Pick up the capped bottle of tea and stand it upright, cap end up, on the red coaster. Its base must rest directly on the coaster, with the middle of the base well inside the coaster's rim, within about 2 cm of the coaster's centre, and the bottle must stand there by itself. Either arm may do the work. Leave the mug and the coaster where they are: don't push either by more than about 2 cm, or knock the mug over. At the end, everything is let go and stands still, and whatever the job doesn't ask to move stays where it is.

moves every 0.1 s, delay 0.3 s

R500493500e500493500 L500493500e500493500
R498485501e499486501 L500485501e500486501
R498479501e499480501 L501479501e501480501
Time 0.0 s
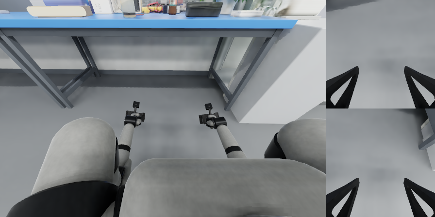C545 R588658378512568573598480503089e579603262 L450656381489565575598518499090e460603263

R499478501e500478501 L500478501e500478501
R499477501e500478501 L500477501e500478501
R499477501e499478500 L500477501e500478501
R499478501e499478500 L501478501e501478501
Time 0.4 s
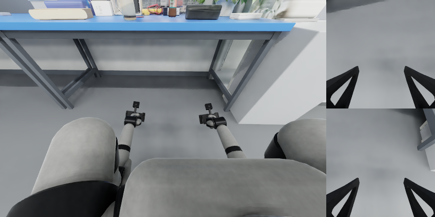C545 R588658378512568573598480503089e579603262 L450656381489565575598518499090e460604263

R499477501e499478501 L500477501e500477501
R499477501e500477500 L500477500e500477500
R499477501e500477500 L500477500e500477500
R499477501e500478500 L501477501e501478501
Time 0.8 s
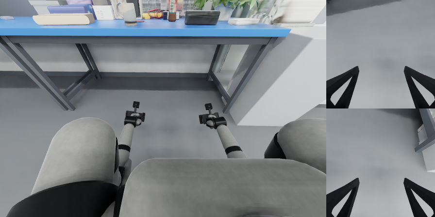C545 R588658378512568573598480503089e579603262 L450656381489565575598518499090e460604263

R499477501e499478500 L501477502e501478501
R499477501e499478500 L500477501e500478501
R499477501e500478500 L500477500e500477500
R499477501e500478500 L500477501e500477501
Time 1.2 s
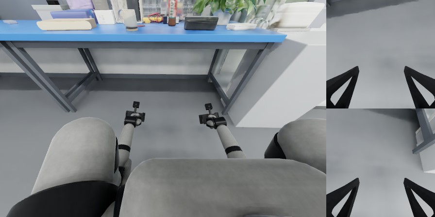C545 R588658378512568573598480503089e579603262 L450656381489565575598518499090e460604263

R499477500e500478500 L500477501e500477501
R499478500e499478500 L500477501e500478501
R499477501e499478501 L501477501e501478501
R499476502e500478501 L501478501e501478501
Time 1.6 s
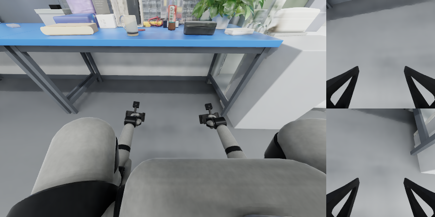C545 R588658378512568573598480503089e579603262 L450656381489565575598518499090e460604263

R499477501e500477501 L500478501e500478501
R499477501e499478500 L499477500e500477500
R499477501e499478500 L500477500e500477500
R499477501e500478501 L500478501e500477501
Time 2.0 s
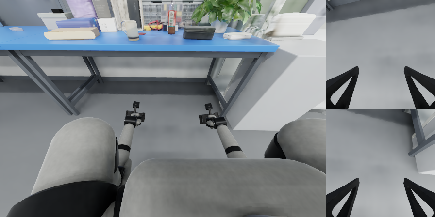C545 R588658378512568573598480503089e579603262 L450656381489565575598518499090e460604263

R500477501e500478500 L500477501e500478501
R499477501e500478500 L501477501e501478501
R499477501e499478500 L501477501e501478501
R499477501e499478500 L500477501e500477501
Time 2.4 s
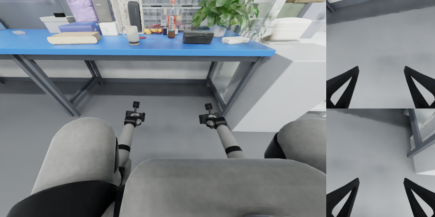C545 R588658378512568573598480503089e579603262 L450656381489565575598518499090e460604263

R499477501e500477500 L500477501e500477501
R499477501e500477500 L500477500e500477500
R499477501e500478500 L500477500e500478500
R499477501e499478500 L500478501e500478501
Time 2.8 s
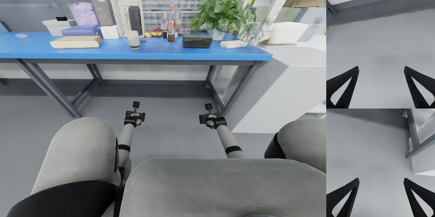C545 R588658378512568573598480503089e579603262 L450656381489565575598518499090e460604263

R499478501e499478500 L501477502e501478501
R499477501e500478500 L501477501e501477501
R499477500e500477500 L500477500e500477500
R499479500e500480500 L499480500e500479500
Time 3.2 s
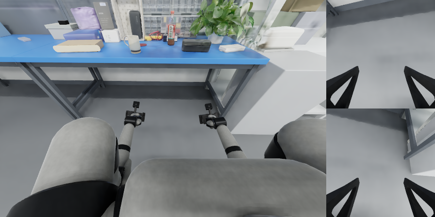C545 R588658378512568573598480503089e579603262 L450655381489565576598518499090e460604263

R499486501e499487500 L500487501e500486501
R499492501e499493501 L500493501e500493501
R499497501e500497501 L500497500e500497500
R499498501e500498501 Le501499500
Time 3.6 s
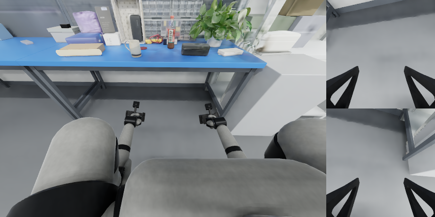C545 R588658378512568573598480503089e579604262 L450655381489565576598518499090e460604263

R499498501e499499501 Le501499501
R499498501 L501498501
R499498501
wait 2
R496488502501499501500 L500500500
R493477504503498502500 L500501498
R488461507506497503500 L500502497
R485456506506496504500 L500504495
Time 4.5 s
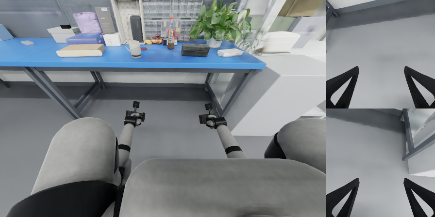C545 R588658379512568573598480503089e579603262 L450655381489565576598518499090e460604263

R482448507506495505500 L500505494
R481442509507494505500 L500504494
R481437510509494504500 L499504495
R481436511509494504500 L499504495
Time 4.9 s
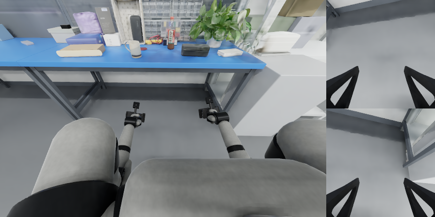C545 R583641382506561579598484505089e580603261 L450657380489565575598517499090e460604262

R480434512509494505500 L499504495
R480433512509495505500 L499504494e506503494
R479433512509495505500 L498504494e506503494
R478433512509494506500 L500505495
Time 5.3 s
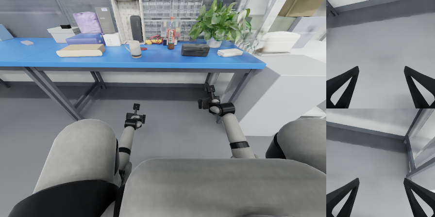C545 R575618386496552585599488511089e581602263 L450659378490565575599517499090e461605261

R478432512509493506500 L503504495
R478431512509494505500 L502504495
R478430512509494505500 L502505495
R477429512510494506500 L501505495
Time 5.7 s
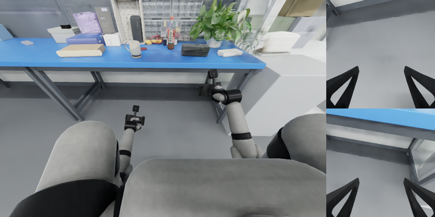C545 R568593390488541590598493517089e581599270 L449661376488565575598519500090e462606259

R480435510509494505500 L501504495
R480442509508494505500 L500505494
R484453507506496504500 L500505494
R485460506505496503500 L500504495
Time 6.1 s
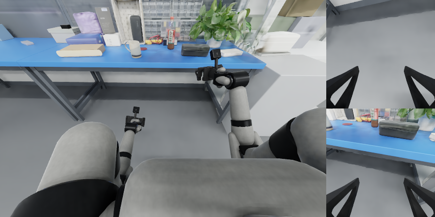C545 R560567395479529593597497523089e579593280 L449662375488565575598518500090e462606257

R490473505503497502500 L500503496
R492480503502497502500 L499502496
R495489501 L499501497
R497496501 L499500498
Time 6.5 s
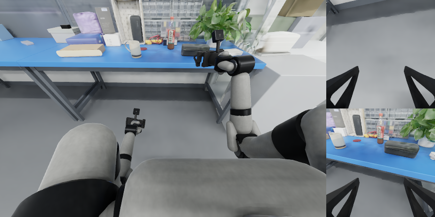C545 R554549397473519595596498527089e577588287 L450664373489565575598517499090e462607256

R498499501 L498498500
R498499500 L498498500
R498498500 L498499500
R498498500
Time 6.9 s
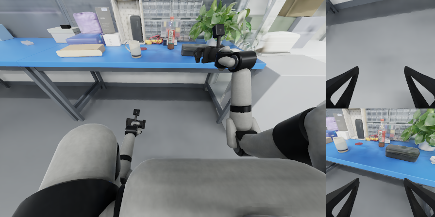C545 R553545398472517594596498529089e576586289 L450665372489565575599517499090e463607255

R499498500
hold
hold
hold
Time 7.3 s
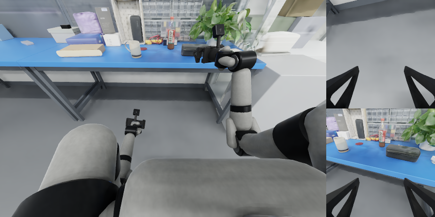C545 R553545398471517594596499529089e576586289 L450665372489564576598518499090e462607255

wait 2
B505501500
B510503500
B514504500
B518505500
B518505500
B519506500
B519506500
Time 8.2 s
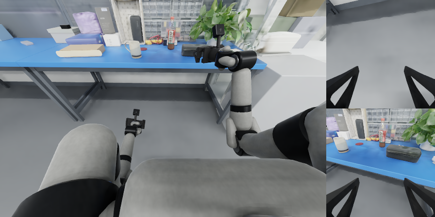C545 R553545398471517594596499530089e576586289 L450665372489564576598518500090e462607255

B519506500
B519506500
B519505500
B519505500
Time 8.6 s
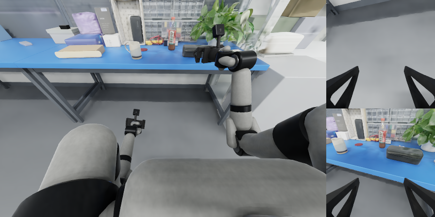C545 R553545398471517594596499530089e576586289 L450665372489564576598518500090e462607255

B519505500
B519506500
B519506500
B519506500
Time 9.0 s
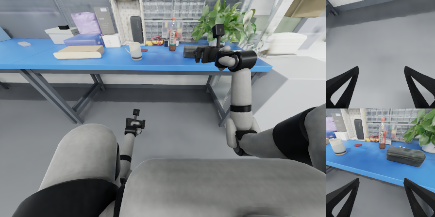C545 R553545398471517594596499530089e576586289 L450665372489564576598518499090e462607255

B518505500
B518505500
B518505500
B519506500
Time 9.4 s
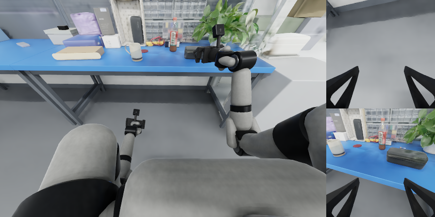C545 R553545398471517594596499530089e576586289 L450665372489564576598518499090e462607255

B519506500
B519506500
B519506500
B519505500
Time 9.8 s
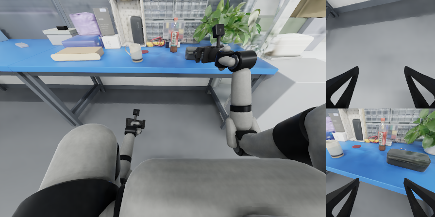C545 R553545398471517594596499530089e576586289 L450665372489564576598518499090e462607255

B519505500
B519505500
B519505500
B519506500
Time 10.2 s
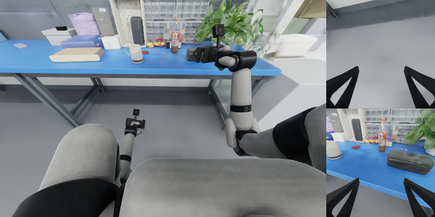C545 R553545398471517594596499530089e576586289 L450665372489564576598518499090e462607255

B519506500
B518506500
B518506500
B518505500
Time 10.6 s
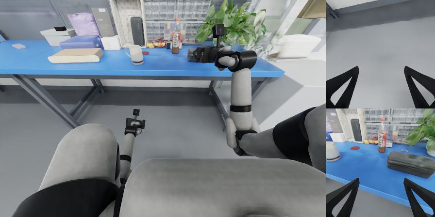C545 R553545398471517594596499530089e576586289 L450665372489564576598518499090e462607255

B519505500
B519505500
B519506500
B519506500
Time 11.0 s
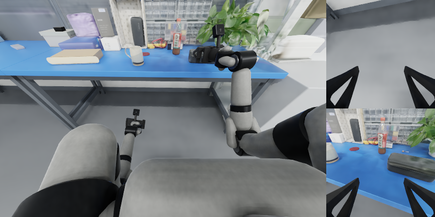C545 R553545398471517594596499530089e576586289 L450665372489564576598518499090e462607255

B519506500
B519506500
B519505500
B519505500
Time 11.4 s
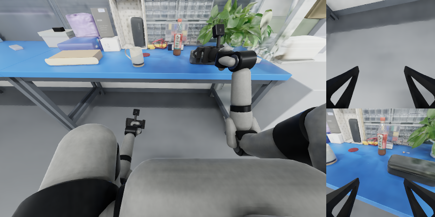C545 R553545398471517594596499530089e576586289 L450665372489564576598518499090e462607255

B519505500
B519506500
B519506500
B519506500
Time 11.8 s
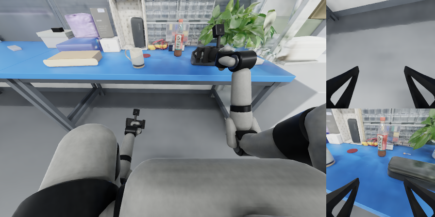C545 R553545398471517594596499530089e576586289 L450665372489564576598518499090e462607255

B519505500
B518505500
B518505500
B518506500
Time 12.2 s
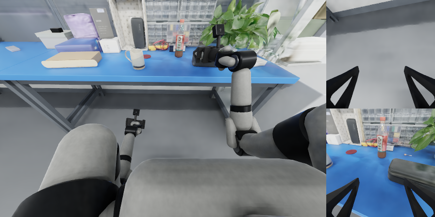C545 R553545398471517594596499530089e576586289 L450665372489564576598518499090e462607255

B519506500
B519506500
B519505500
B519505500
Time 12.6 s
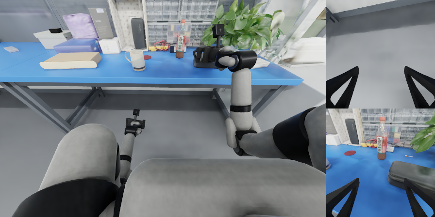C545 R553545398471517594596499530089e576586289 L450665372489564576598518499090e462607255

B519505500
B519506500
B519506500
B519506500
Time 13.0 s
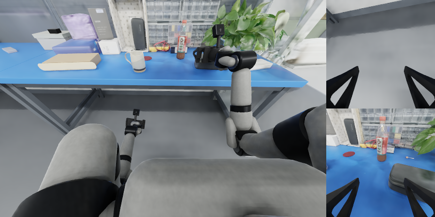C545 R553545398471517594596499530089e576586289 L450665372489564576598518499090e462607255

B519506500
B519505500
B518505500
B518505500
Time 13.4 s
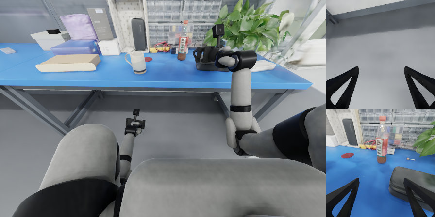C545 R553545398471517594596499530089e576586289 L450665372489564576598518499090e462607255

B518506500
B519506500
B519506500
B519505500
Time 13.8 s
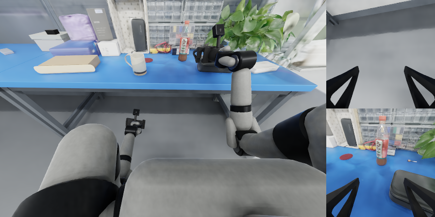C545 R553545398471517594596499530089e576586289 L450665372489564576598518499090e462607255

B519505500
B519505500
B519506500
B519506500
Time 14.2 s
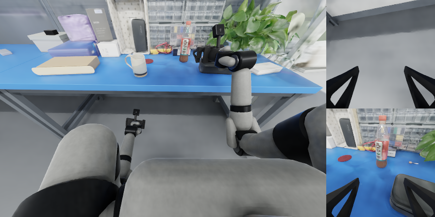C545 R553545398471517594596499530089e576586289 L450665372489564576598518499090e462607255

B519506500
B519505500
B519505500
B518505500
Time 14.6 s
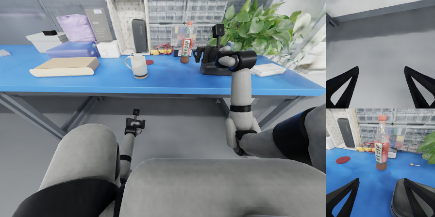C545 R553545398471517594596499530089e576586289 L450665372489564576598518499090e462607255

B518506500
B518506500
B519506500
B519505500
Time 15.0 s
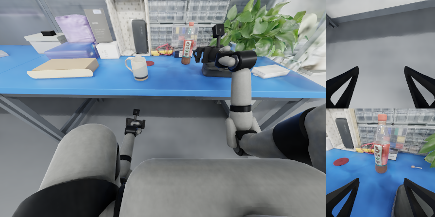C545 R553545398471517594596499530089e576586289 L450665372489564576598518499090e462607255

B519505500
B519505500
B519506500
B519506500
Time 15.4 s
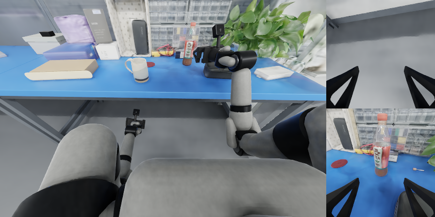C545 R553545398471517594596499530089e576586289 L450665372489564576598518499090e462607255

B519506500
B519506500
B519505500
B519505500
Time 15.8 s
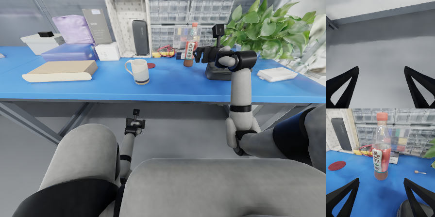C545 R553545398471517594596499530089e576586289 L450665372489564576598518499090e462607255

B519505500
B518506500
B518506500
B514504500
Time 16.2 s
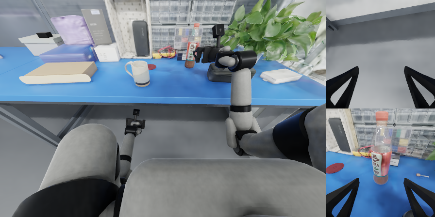C545 R553545398471517594596499530089e576586289 L450665372489564576598518499090e462607255

B509503500
B505502500
hold
hold
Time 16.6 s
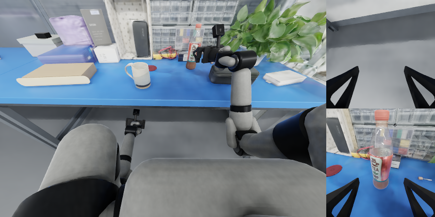C545 R553545398471517594596499530089e576586289 L450665372489564576598518499090e462607255

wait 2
R496498510
R493498519
R489496530
R489493535
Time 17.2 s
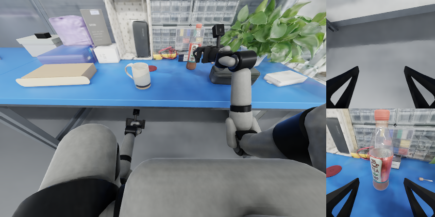C545 R553545399471518594596499530089e576585290 L450665372489564576598518499090e462607255

R489493533
R489492528
R492493520
R494495514
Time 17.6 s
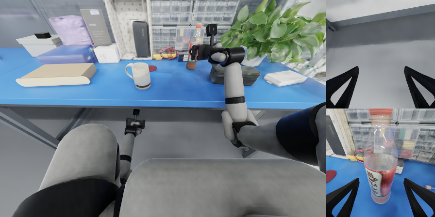C545 R549546410471519594596500529089e573580295 L450665372489564576598518499090e462607255

R497495507502501499460
R498497502501500499460
R500497500501500500460
R501498500501501500460
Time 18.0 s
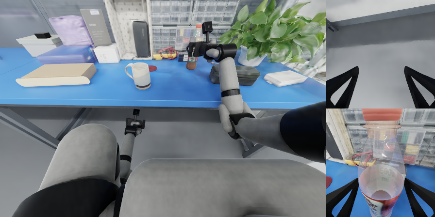C545 R547545418471518594596500529082e570575299 L450665372489564576598518499090e462607255

R501498500501501500460
R501498501501500500460
R501498501
hold
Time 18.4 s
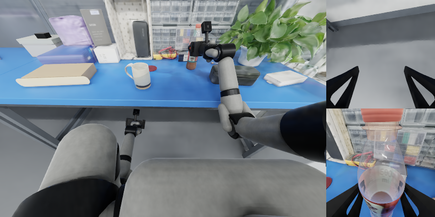C545 R546545418471518594596500530062e570574299 L450665372489564576598518499090e462607255

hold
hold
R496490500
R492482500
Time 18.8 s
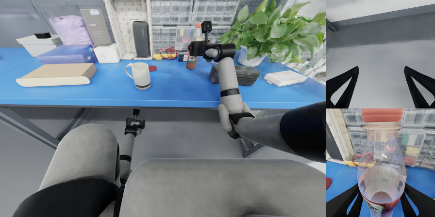C545 R546544418471517594596499530062e570574299 L450665372489564576598518499090e462607255

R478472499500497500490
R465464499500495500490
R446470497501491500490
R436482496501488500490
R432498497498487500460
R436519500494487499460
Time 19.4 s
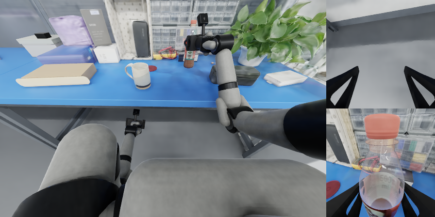C545 R537535418466517593594499534061e566569302 L450665372489564576598518499090e462607255

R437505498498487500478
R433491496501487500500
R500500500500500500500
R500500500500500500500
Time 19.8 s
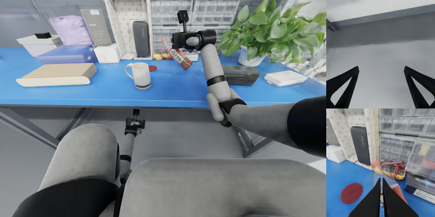C545 R512536418451519585587500550002e560564305 L450665372489564576598518499090e462607255

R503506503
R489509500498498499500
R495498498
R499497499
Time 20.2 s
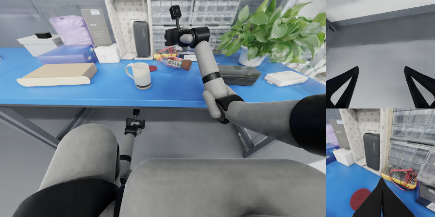C545 R503534417446517583584499555000e556561306 L450665372489564576598518499090e462607255

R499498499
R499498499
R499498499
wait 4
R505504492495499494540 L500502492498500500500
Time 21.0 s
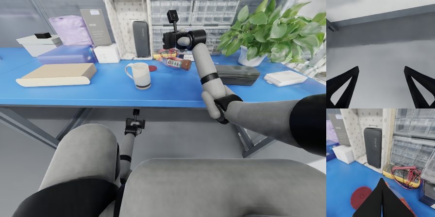C545 R501536417445518582583499556000e556561306 L450665372489564576598518499090e462607254

R510508485490497489540 L500506485497500499500
R515507482489496487540 L499512474494499499500
R518509482489497486540 L498518466492499498500
R517511481489497485540 L497519460491499498500
R516509482489497486532 L496521456490499498500
R517508482489497486516 L498521454490499497500
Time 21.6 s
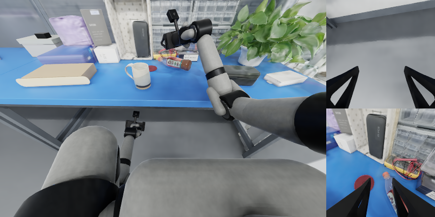C545 R504539411446536576580496560050e561557307 L450667366489568573599517499090e462608250

R517509482489497486505 L497521454490499497500
R518509482489497486500 L497521454490499498500
R520511483488497486500 L498521454490499498500
R521510483488497486500 L499521455490499497500
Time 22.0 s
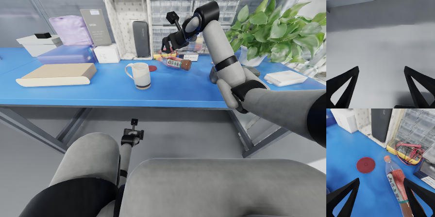C545 R509543403450557565575490565088e567548308 L449675350491576564599513499090e461609240

R521509483489498486500 L498520455490499497500
R521507483489498486500 L498520455490499498500
R521508483489498486500e506452489 L498520454490499498500
R522506483489498486500e501451487 L499520454490499497500
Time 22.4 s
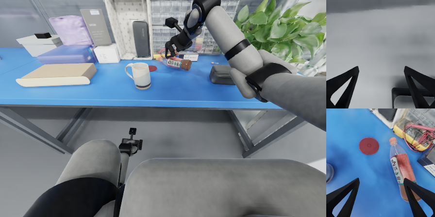C545 R514548395460576551568487572088e573535307 L448683333492584554599510498090e460609230

R523501486491498487500 L498519454490499497500
R521500485491498487500 L499519455490499497500
R520503485491498486500 L499519455490499497500
R519503485490498486500 L499517458491499498500
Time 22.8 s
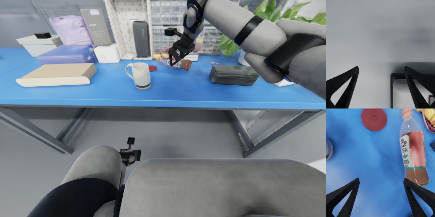C545 R520554386474590534561489578088e573519303 L447691315494590542600507499090e460608222

R517502485490497487500e477470486 L498516461491499498500
R512502484491496487500 L499513468493500498500
R512501483491496487500 L498511472494500499500
R511502485492496488500 L499508479495499499500
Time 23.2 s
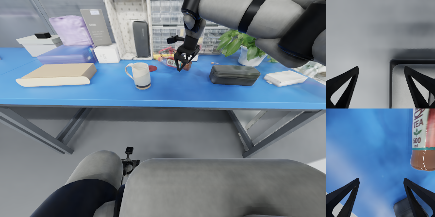C545 R529558379492598518557490582088e568507298 L447698300497595531600504499090e460606216

R510502488493497490500 L500506484496499499500
R506499495497499495500 L500503491
R502497501 L499501494
R502496503e496496498 L499501495
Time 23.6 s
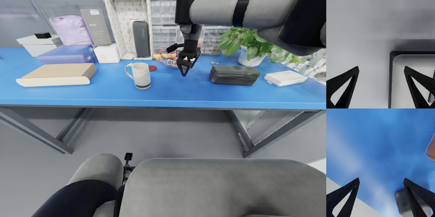C545 R534561371508600503550493586088e561501295 L447701291498597525600502499090e459605213

R502497503 L499500496
R502497502 L500500496
R502498503 L500500496
R503498502 L500500498
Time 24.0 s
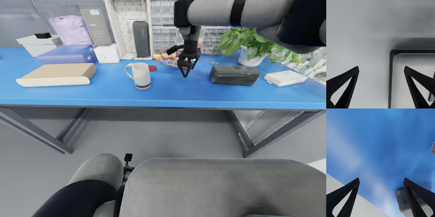C545 R535561370510599501550494586088e559500294 L447702290498597524600502500090e459605213

R502499501
R501498501
hold
hold
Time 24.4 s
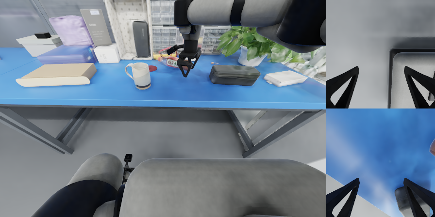C545 R535561371511599502550493586088e558500294 L447702289498597524600502500090e459605213

hold
hold
R500492500e499492500 L500492500e499492500
R500485500e499485500 L500485500e499485500
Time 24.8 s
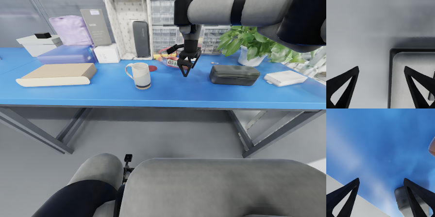C545 R535561371511599502550493586088e558499294 L447702289498597523600502500090e459604213

R500479501e499480500 L499480500e500480500
R499477501e499478500 L499478500e500478500
R499478500e499478500 L499477500e500478500
R499478500e499478500 L499477501e500478500
R499478500e499478501 L499477501e500478500
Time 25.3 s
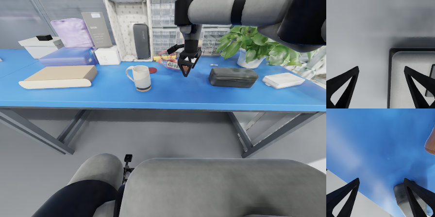C545 R535561371511599502550493586088e558500294 L447702289499597523600501500090e459605213

R499478500e499478501 L499477501e500477500
R499478500e499478501 L500477501e500477500
R499478500e499478501 L500477501e500477500
R499478500e499479501 L500478500e500478500
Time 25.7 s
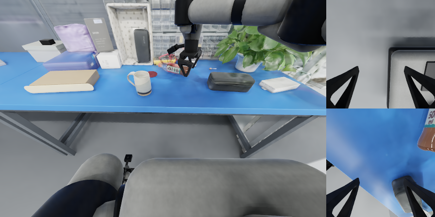C545 R535561371511599502550493586088e558500294 L447702289499597523600501500090e459605213

R499483500e499483501 L499482501e500482500
R498490499e499490501 L499488501e500489500
R498495499e499495501 L499495500e501494500
R498498499e500497501 L500498499e501496500
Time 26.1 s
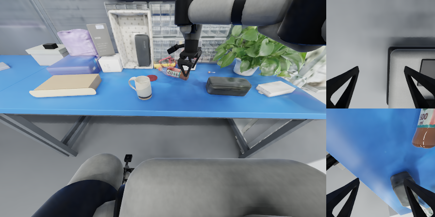C545 R535561371511599502550493586088e558500294 L447702289499597523600501500090e459605213

R498499499e500497501 Le501496501
R499499499e500497501 Le501496501
R498499499
R499499499 L500498501
L500498501
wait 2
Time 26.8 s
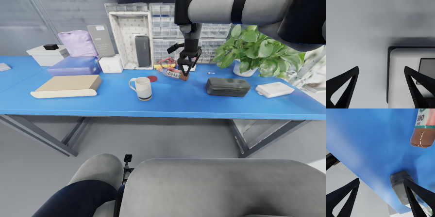C545 R535560371511599502550493586089e558499294 L447702288499597523600501500090e459605212

hold
B505502500
B510504500
B514506500
B517507500
B517507500
B518507500
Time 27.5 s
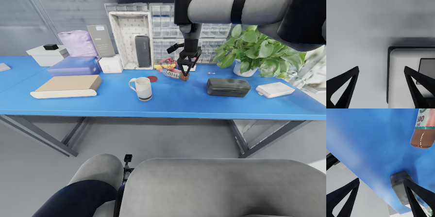C545 R535560371511599502550493586089e558499294 L447702289499597523600501500090e459605212

B518508500
B518508500
B518508500
B518508500
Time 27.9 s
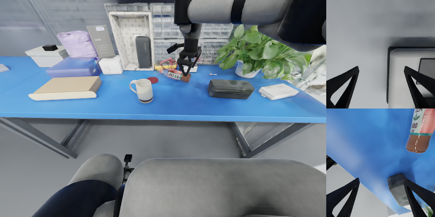C545 R535560371511599502550493586089e558499293 L447702289499597523600501500090e459605212

B517508500
B517508500
B517508500
B518508500
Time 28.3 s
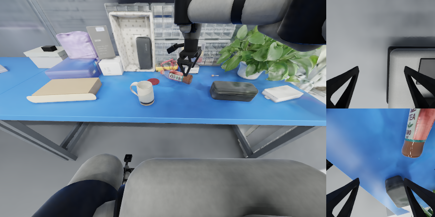C545 R535560371511599502550493586089e558499293 L447702289499597523600501500090e459605212

B518508500
B518508500
B518508500
B518507500
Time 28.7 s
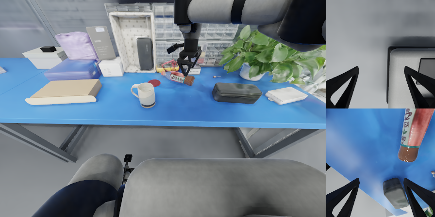C545 R535560371511599502550493586089e558499293 L447702289499597523600501500090e459605212

B518507500
B518507500
B518508500
B517508500
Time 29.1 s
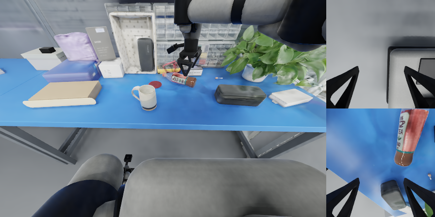C545 R535560371511599502550493586089e558499293 L447702289499597523600501500090e459605212

B517508500
B517508500
B518508500
B518508500
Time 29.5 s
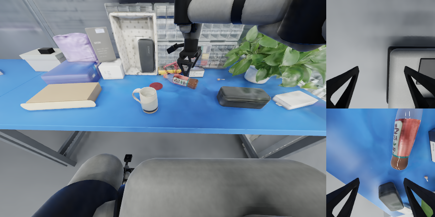C545 R535560371511599502550493586089e558499293 L447702289499597523600501500090e459605212

B518508500
B518508500
B518508500
B518508500
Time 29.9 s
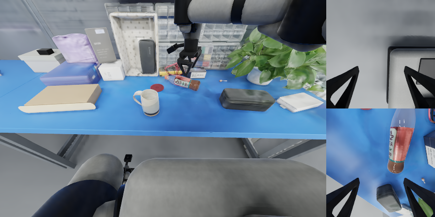C545 R535560371511599502550493586089e558499293 L447702289499597523600501500090e459605212

B518508500
B518508500
B518508500
B517508500
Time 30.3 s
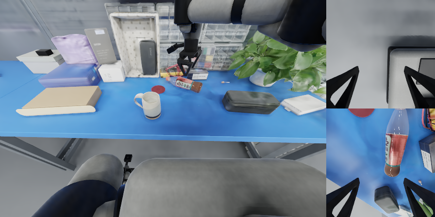C545 R535560371511599502550493586089e558499293 L447702289499597523600501500090e459605212

B517508500
B517507500
B518507500
B518507500
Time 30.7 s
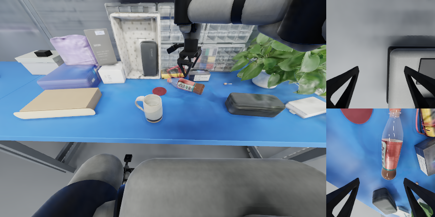C545 R535560371511599502550493586089e558499293 L447702289499597523600501500090e459605212

B518508500
B518508500
B518508500
B518508500
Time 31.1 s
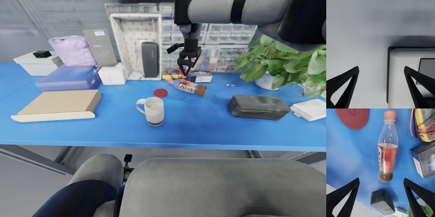C545 R535560371511599502550493586089e558499293 L447702289499597523600501500090e459605212

B518508500
B513506500
B508504500
hold
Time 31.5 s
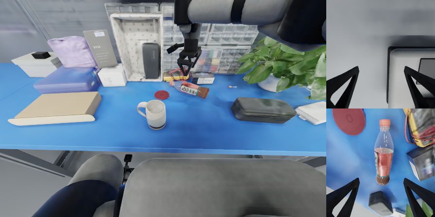C545 R535560371511599502550493586089e558499293 L447702289499597523600501500090e459605212

hold
hold
hold
R501510500
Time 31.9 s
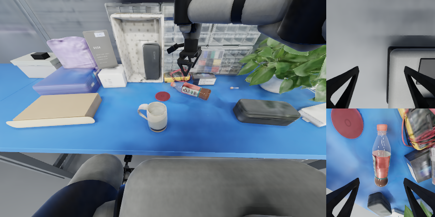C545 R535560371511599502550493586089e558500294 L447702289499597523600501500090e459605212

R502520500
R504532500
R507538500
R506530500499502500500
R505529499e503512507
R503528500
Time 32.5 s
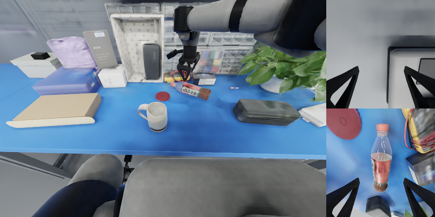C545 R535568371512599503548492587089e560503296 L447702289499597523600501500090e459605212

R504527500
R502518499
R500514499
R501512501
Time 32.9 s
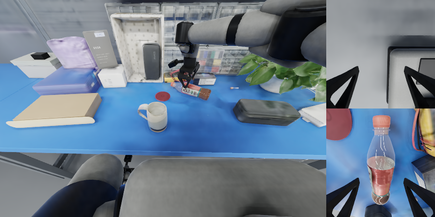C545 R538579372512599502550492586089e563508298 L447702289499597523600501500090e459605212

R501514500
R502514499
R501510499
R501506499e497499500
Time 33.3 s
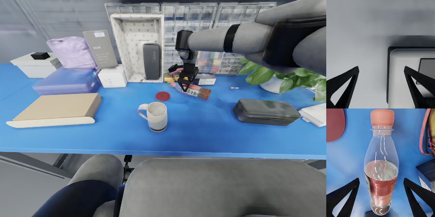C545 R538585372512599502549492587089e564511300 L447702289499597523600501500090e459605212

R501506499e497499500
R503505502
R501504503
R501504502
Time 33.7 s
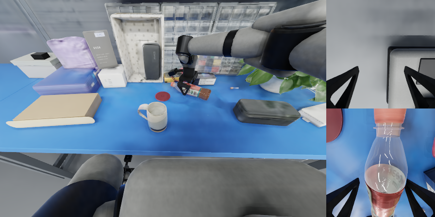C545 R538589370511599500550494587089e564513300 L447702289499597523600501500090e459605212

R500504501500500500460
R500502501500500500460
R499501501500501500460
R499501501501500500460
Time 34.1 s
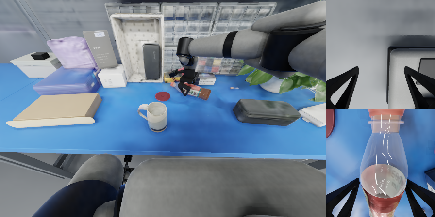C545 R539591371512599501550493586082e564513300 L447702289499597523600501500090e459605212

R499501500500500500460
R500501500500500500460
hold
hold
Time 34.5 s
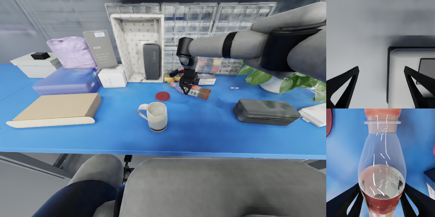C545 R539591371512599502550492586062e564514301 L447702289499597523600501500090e459605212

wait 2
R500493500
R500486500
R499475500
R500466501
R500460504505500504490
R500461505507499508490
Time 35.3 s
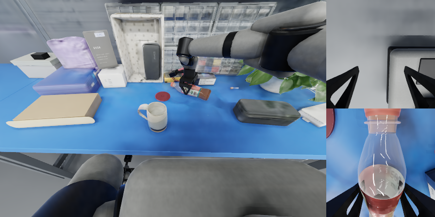C545 R539590370512599500550494586062e564513300 L447702289499597523600501500090e459605212

R503463504508499512490
R504463505509500515490
R504462505510500516490
R505463504510500516490
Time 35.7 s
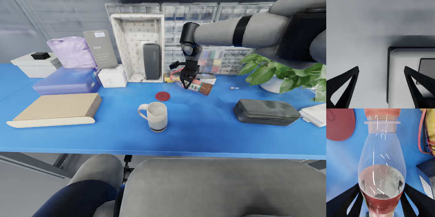C545 R537579370503600504549495587062e569507297 L447702289499597523600501500090e459605212

R504466503509500516490
R503467502509499516490
R500467502510499516490
R497466501510500516490
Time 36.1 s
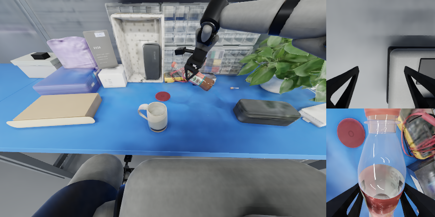C545 R537566371480597515549496587062e583504291 L447702289499597523600501500090e459605212

R491470500509500516490
R486473499509499516490
R480479498509499517490
R477483498509499517490
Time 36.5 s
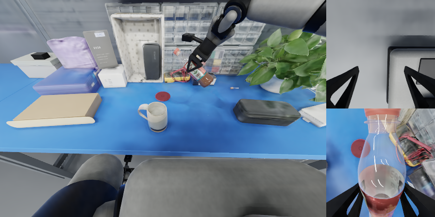C545 R535555371458587526549498587062e594505285 L447702289499597523600501500090e459605212

R475488497509499516490
R474490496509499516490
R474490496509499517490
R475490497509499517490
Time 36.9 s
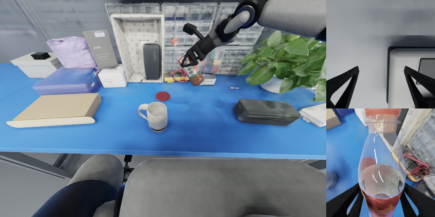C545 R526550370438571534547499588062e601509282 L447702289499597523600501500090e459605212

R475491497509499516490
R474491496508499517490
R473492495508499517490
R473496496508499517490
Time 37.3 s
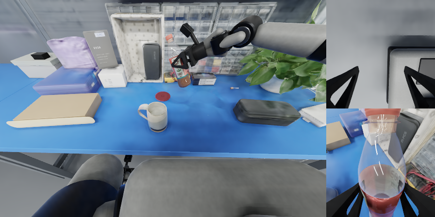C545 R514548369423551539545500589062e605516282 L447702289499597523600501500090e459605212

R475503496509499516490e501536510
R477509495508498515490e499540510
R485506495505498510490
R493506498503499505490
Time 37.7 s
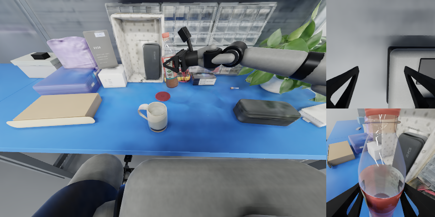C545 R505548368414526543545500589062e607525284 L447702289499597523600501500090e459605212

R495502500504500504490
R495504500503500503490
R496505500502500502490
R498500501
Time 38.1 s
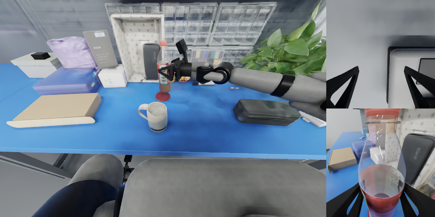C545 R500553366410513542543501590062e607536286 L447702289499597523600501500090e459605212

R498497502503500501490
R498498501
R499499501
R499501500
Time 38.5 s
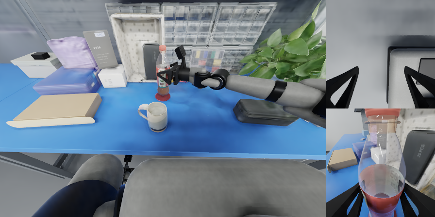C545 R499557365410511542542502591062e606540286 L447702289499597523600501500090e459605212

R498500500
R498496500
R498493501
R498492501
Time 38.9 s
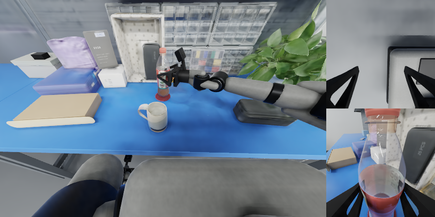C545 R499560365410511542543501590062e606541286 L447702289499597523600501500090e459605212

R498492501
R498492500
R498492500
R499494501
R499495500
R500495501
R500496501
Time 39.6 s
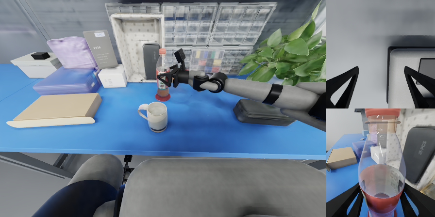C545 R498560365410510542542501591062e606541287 L447702289499597523600501500090e459605212

R500497500
R500497500
R500498500
hold
hold
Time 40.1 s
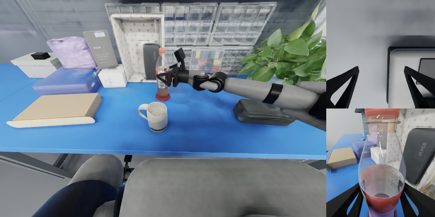C545 R498559365410510542542500591062e606541287 L447702289499597523600501500090e459605212

hold
R500503500
R501507500
R500510500
R499513499
R499512498
R499510498
R500506498
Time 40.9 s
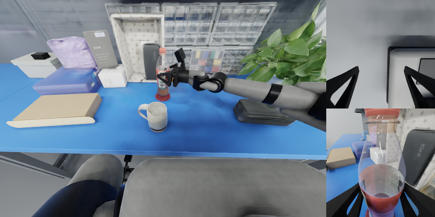C545 R498560366410509543543498590062e606542287 L447702289499597523600501500090e459605212

R499503498
R499504498
R500504499
R499504498
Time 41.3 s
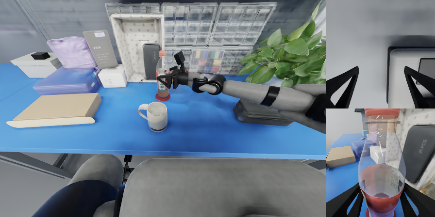C545 R498562366410509543543499590062e605543287 L447702289499597523600501500090e459605212

R499503499
R500501499
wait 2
R501499500499500500529
R501499500499500500529
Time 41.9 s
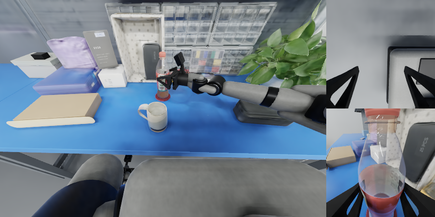C545 R498563365410510542542500591062e605543287 L447702289499597523600501500090e459605212

R501500501500500500525
R500500501500500500506
hold
hold
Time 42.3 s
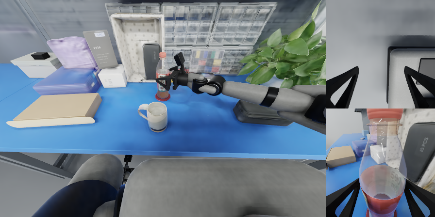C545 R498563365410510542542500591086e605543287 L447702289499597523600501500090e459605212

hold
R509499496
R517498491
R531496485
R540495482
R539497483
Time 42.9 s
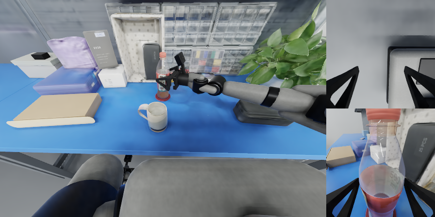C545 R500563365410509543543499590088e607542285 L447702289499597523600501500090e459605212

R533499486
R521499488
R515498491
R507499495
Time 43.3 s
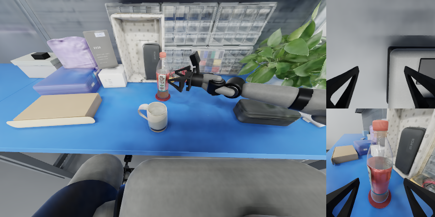C545 R514561359410509543543499590088e614536276 L447702289499597523600501500090e459605212

R502500497
R499500497
R499500497
R499500497
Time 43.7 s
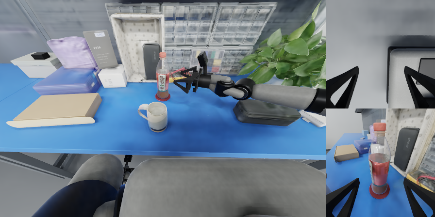C545 R519560357410510543543499590088e617532271 L447702289499597523600501500090e459605212

hold
hold
hold
hold
hold
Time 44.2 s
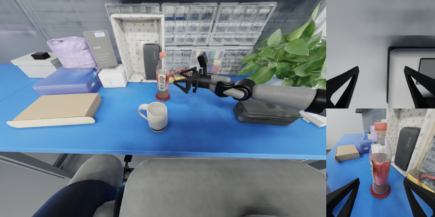C545 R519560357410510543543499590088e617532271 L447702289499597523600501500090e459605212

hold
hold
hold
hold
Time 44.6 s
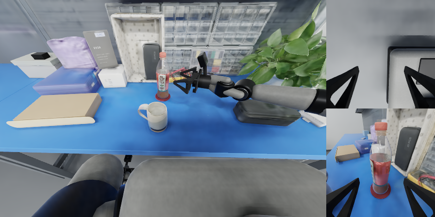C545 R519560356410510543543499590088e617532271 L447702289499597523600501500090e459605212

hold
hold
hold
hold
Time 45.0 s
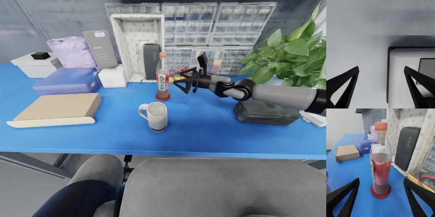C545 R519560356410509543543499590088e617532271 L447702289499597523600501500090e459605212

hold
hold
hold
hold
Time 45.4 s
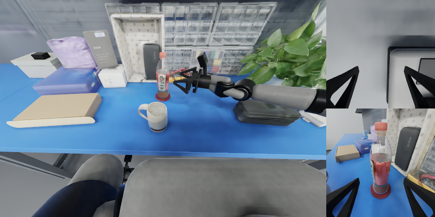C545 R519560356410509543543499590088e617532271 L447702289499597523600501500090e459605212

done
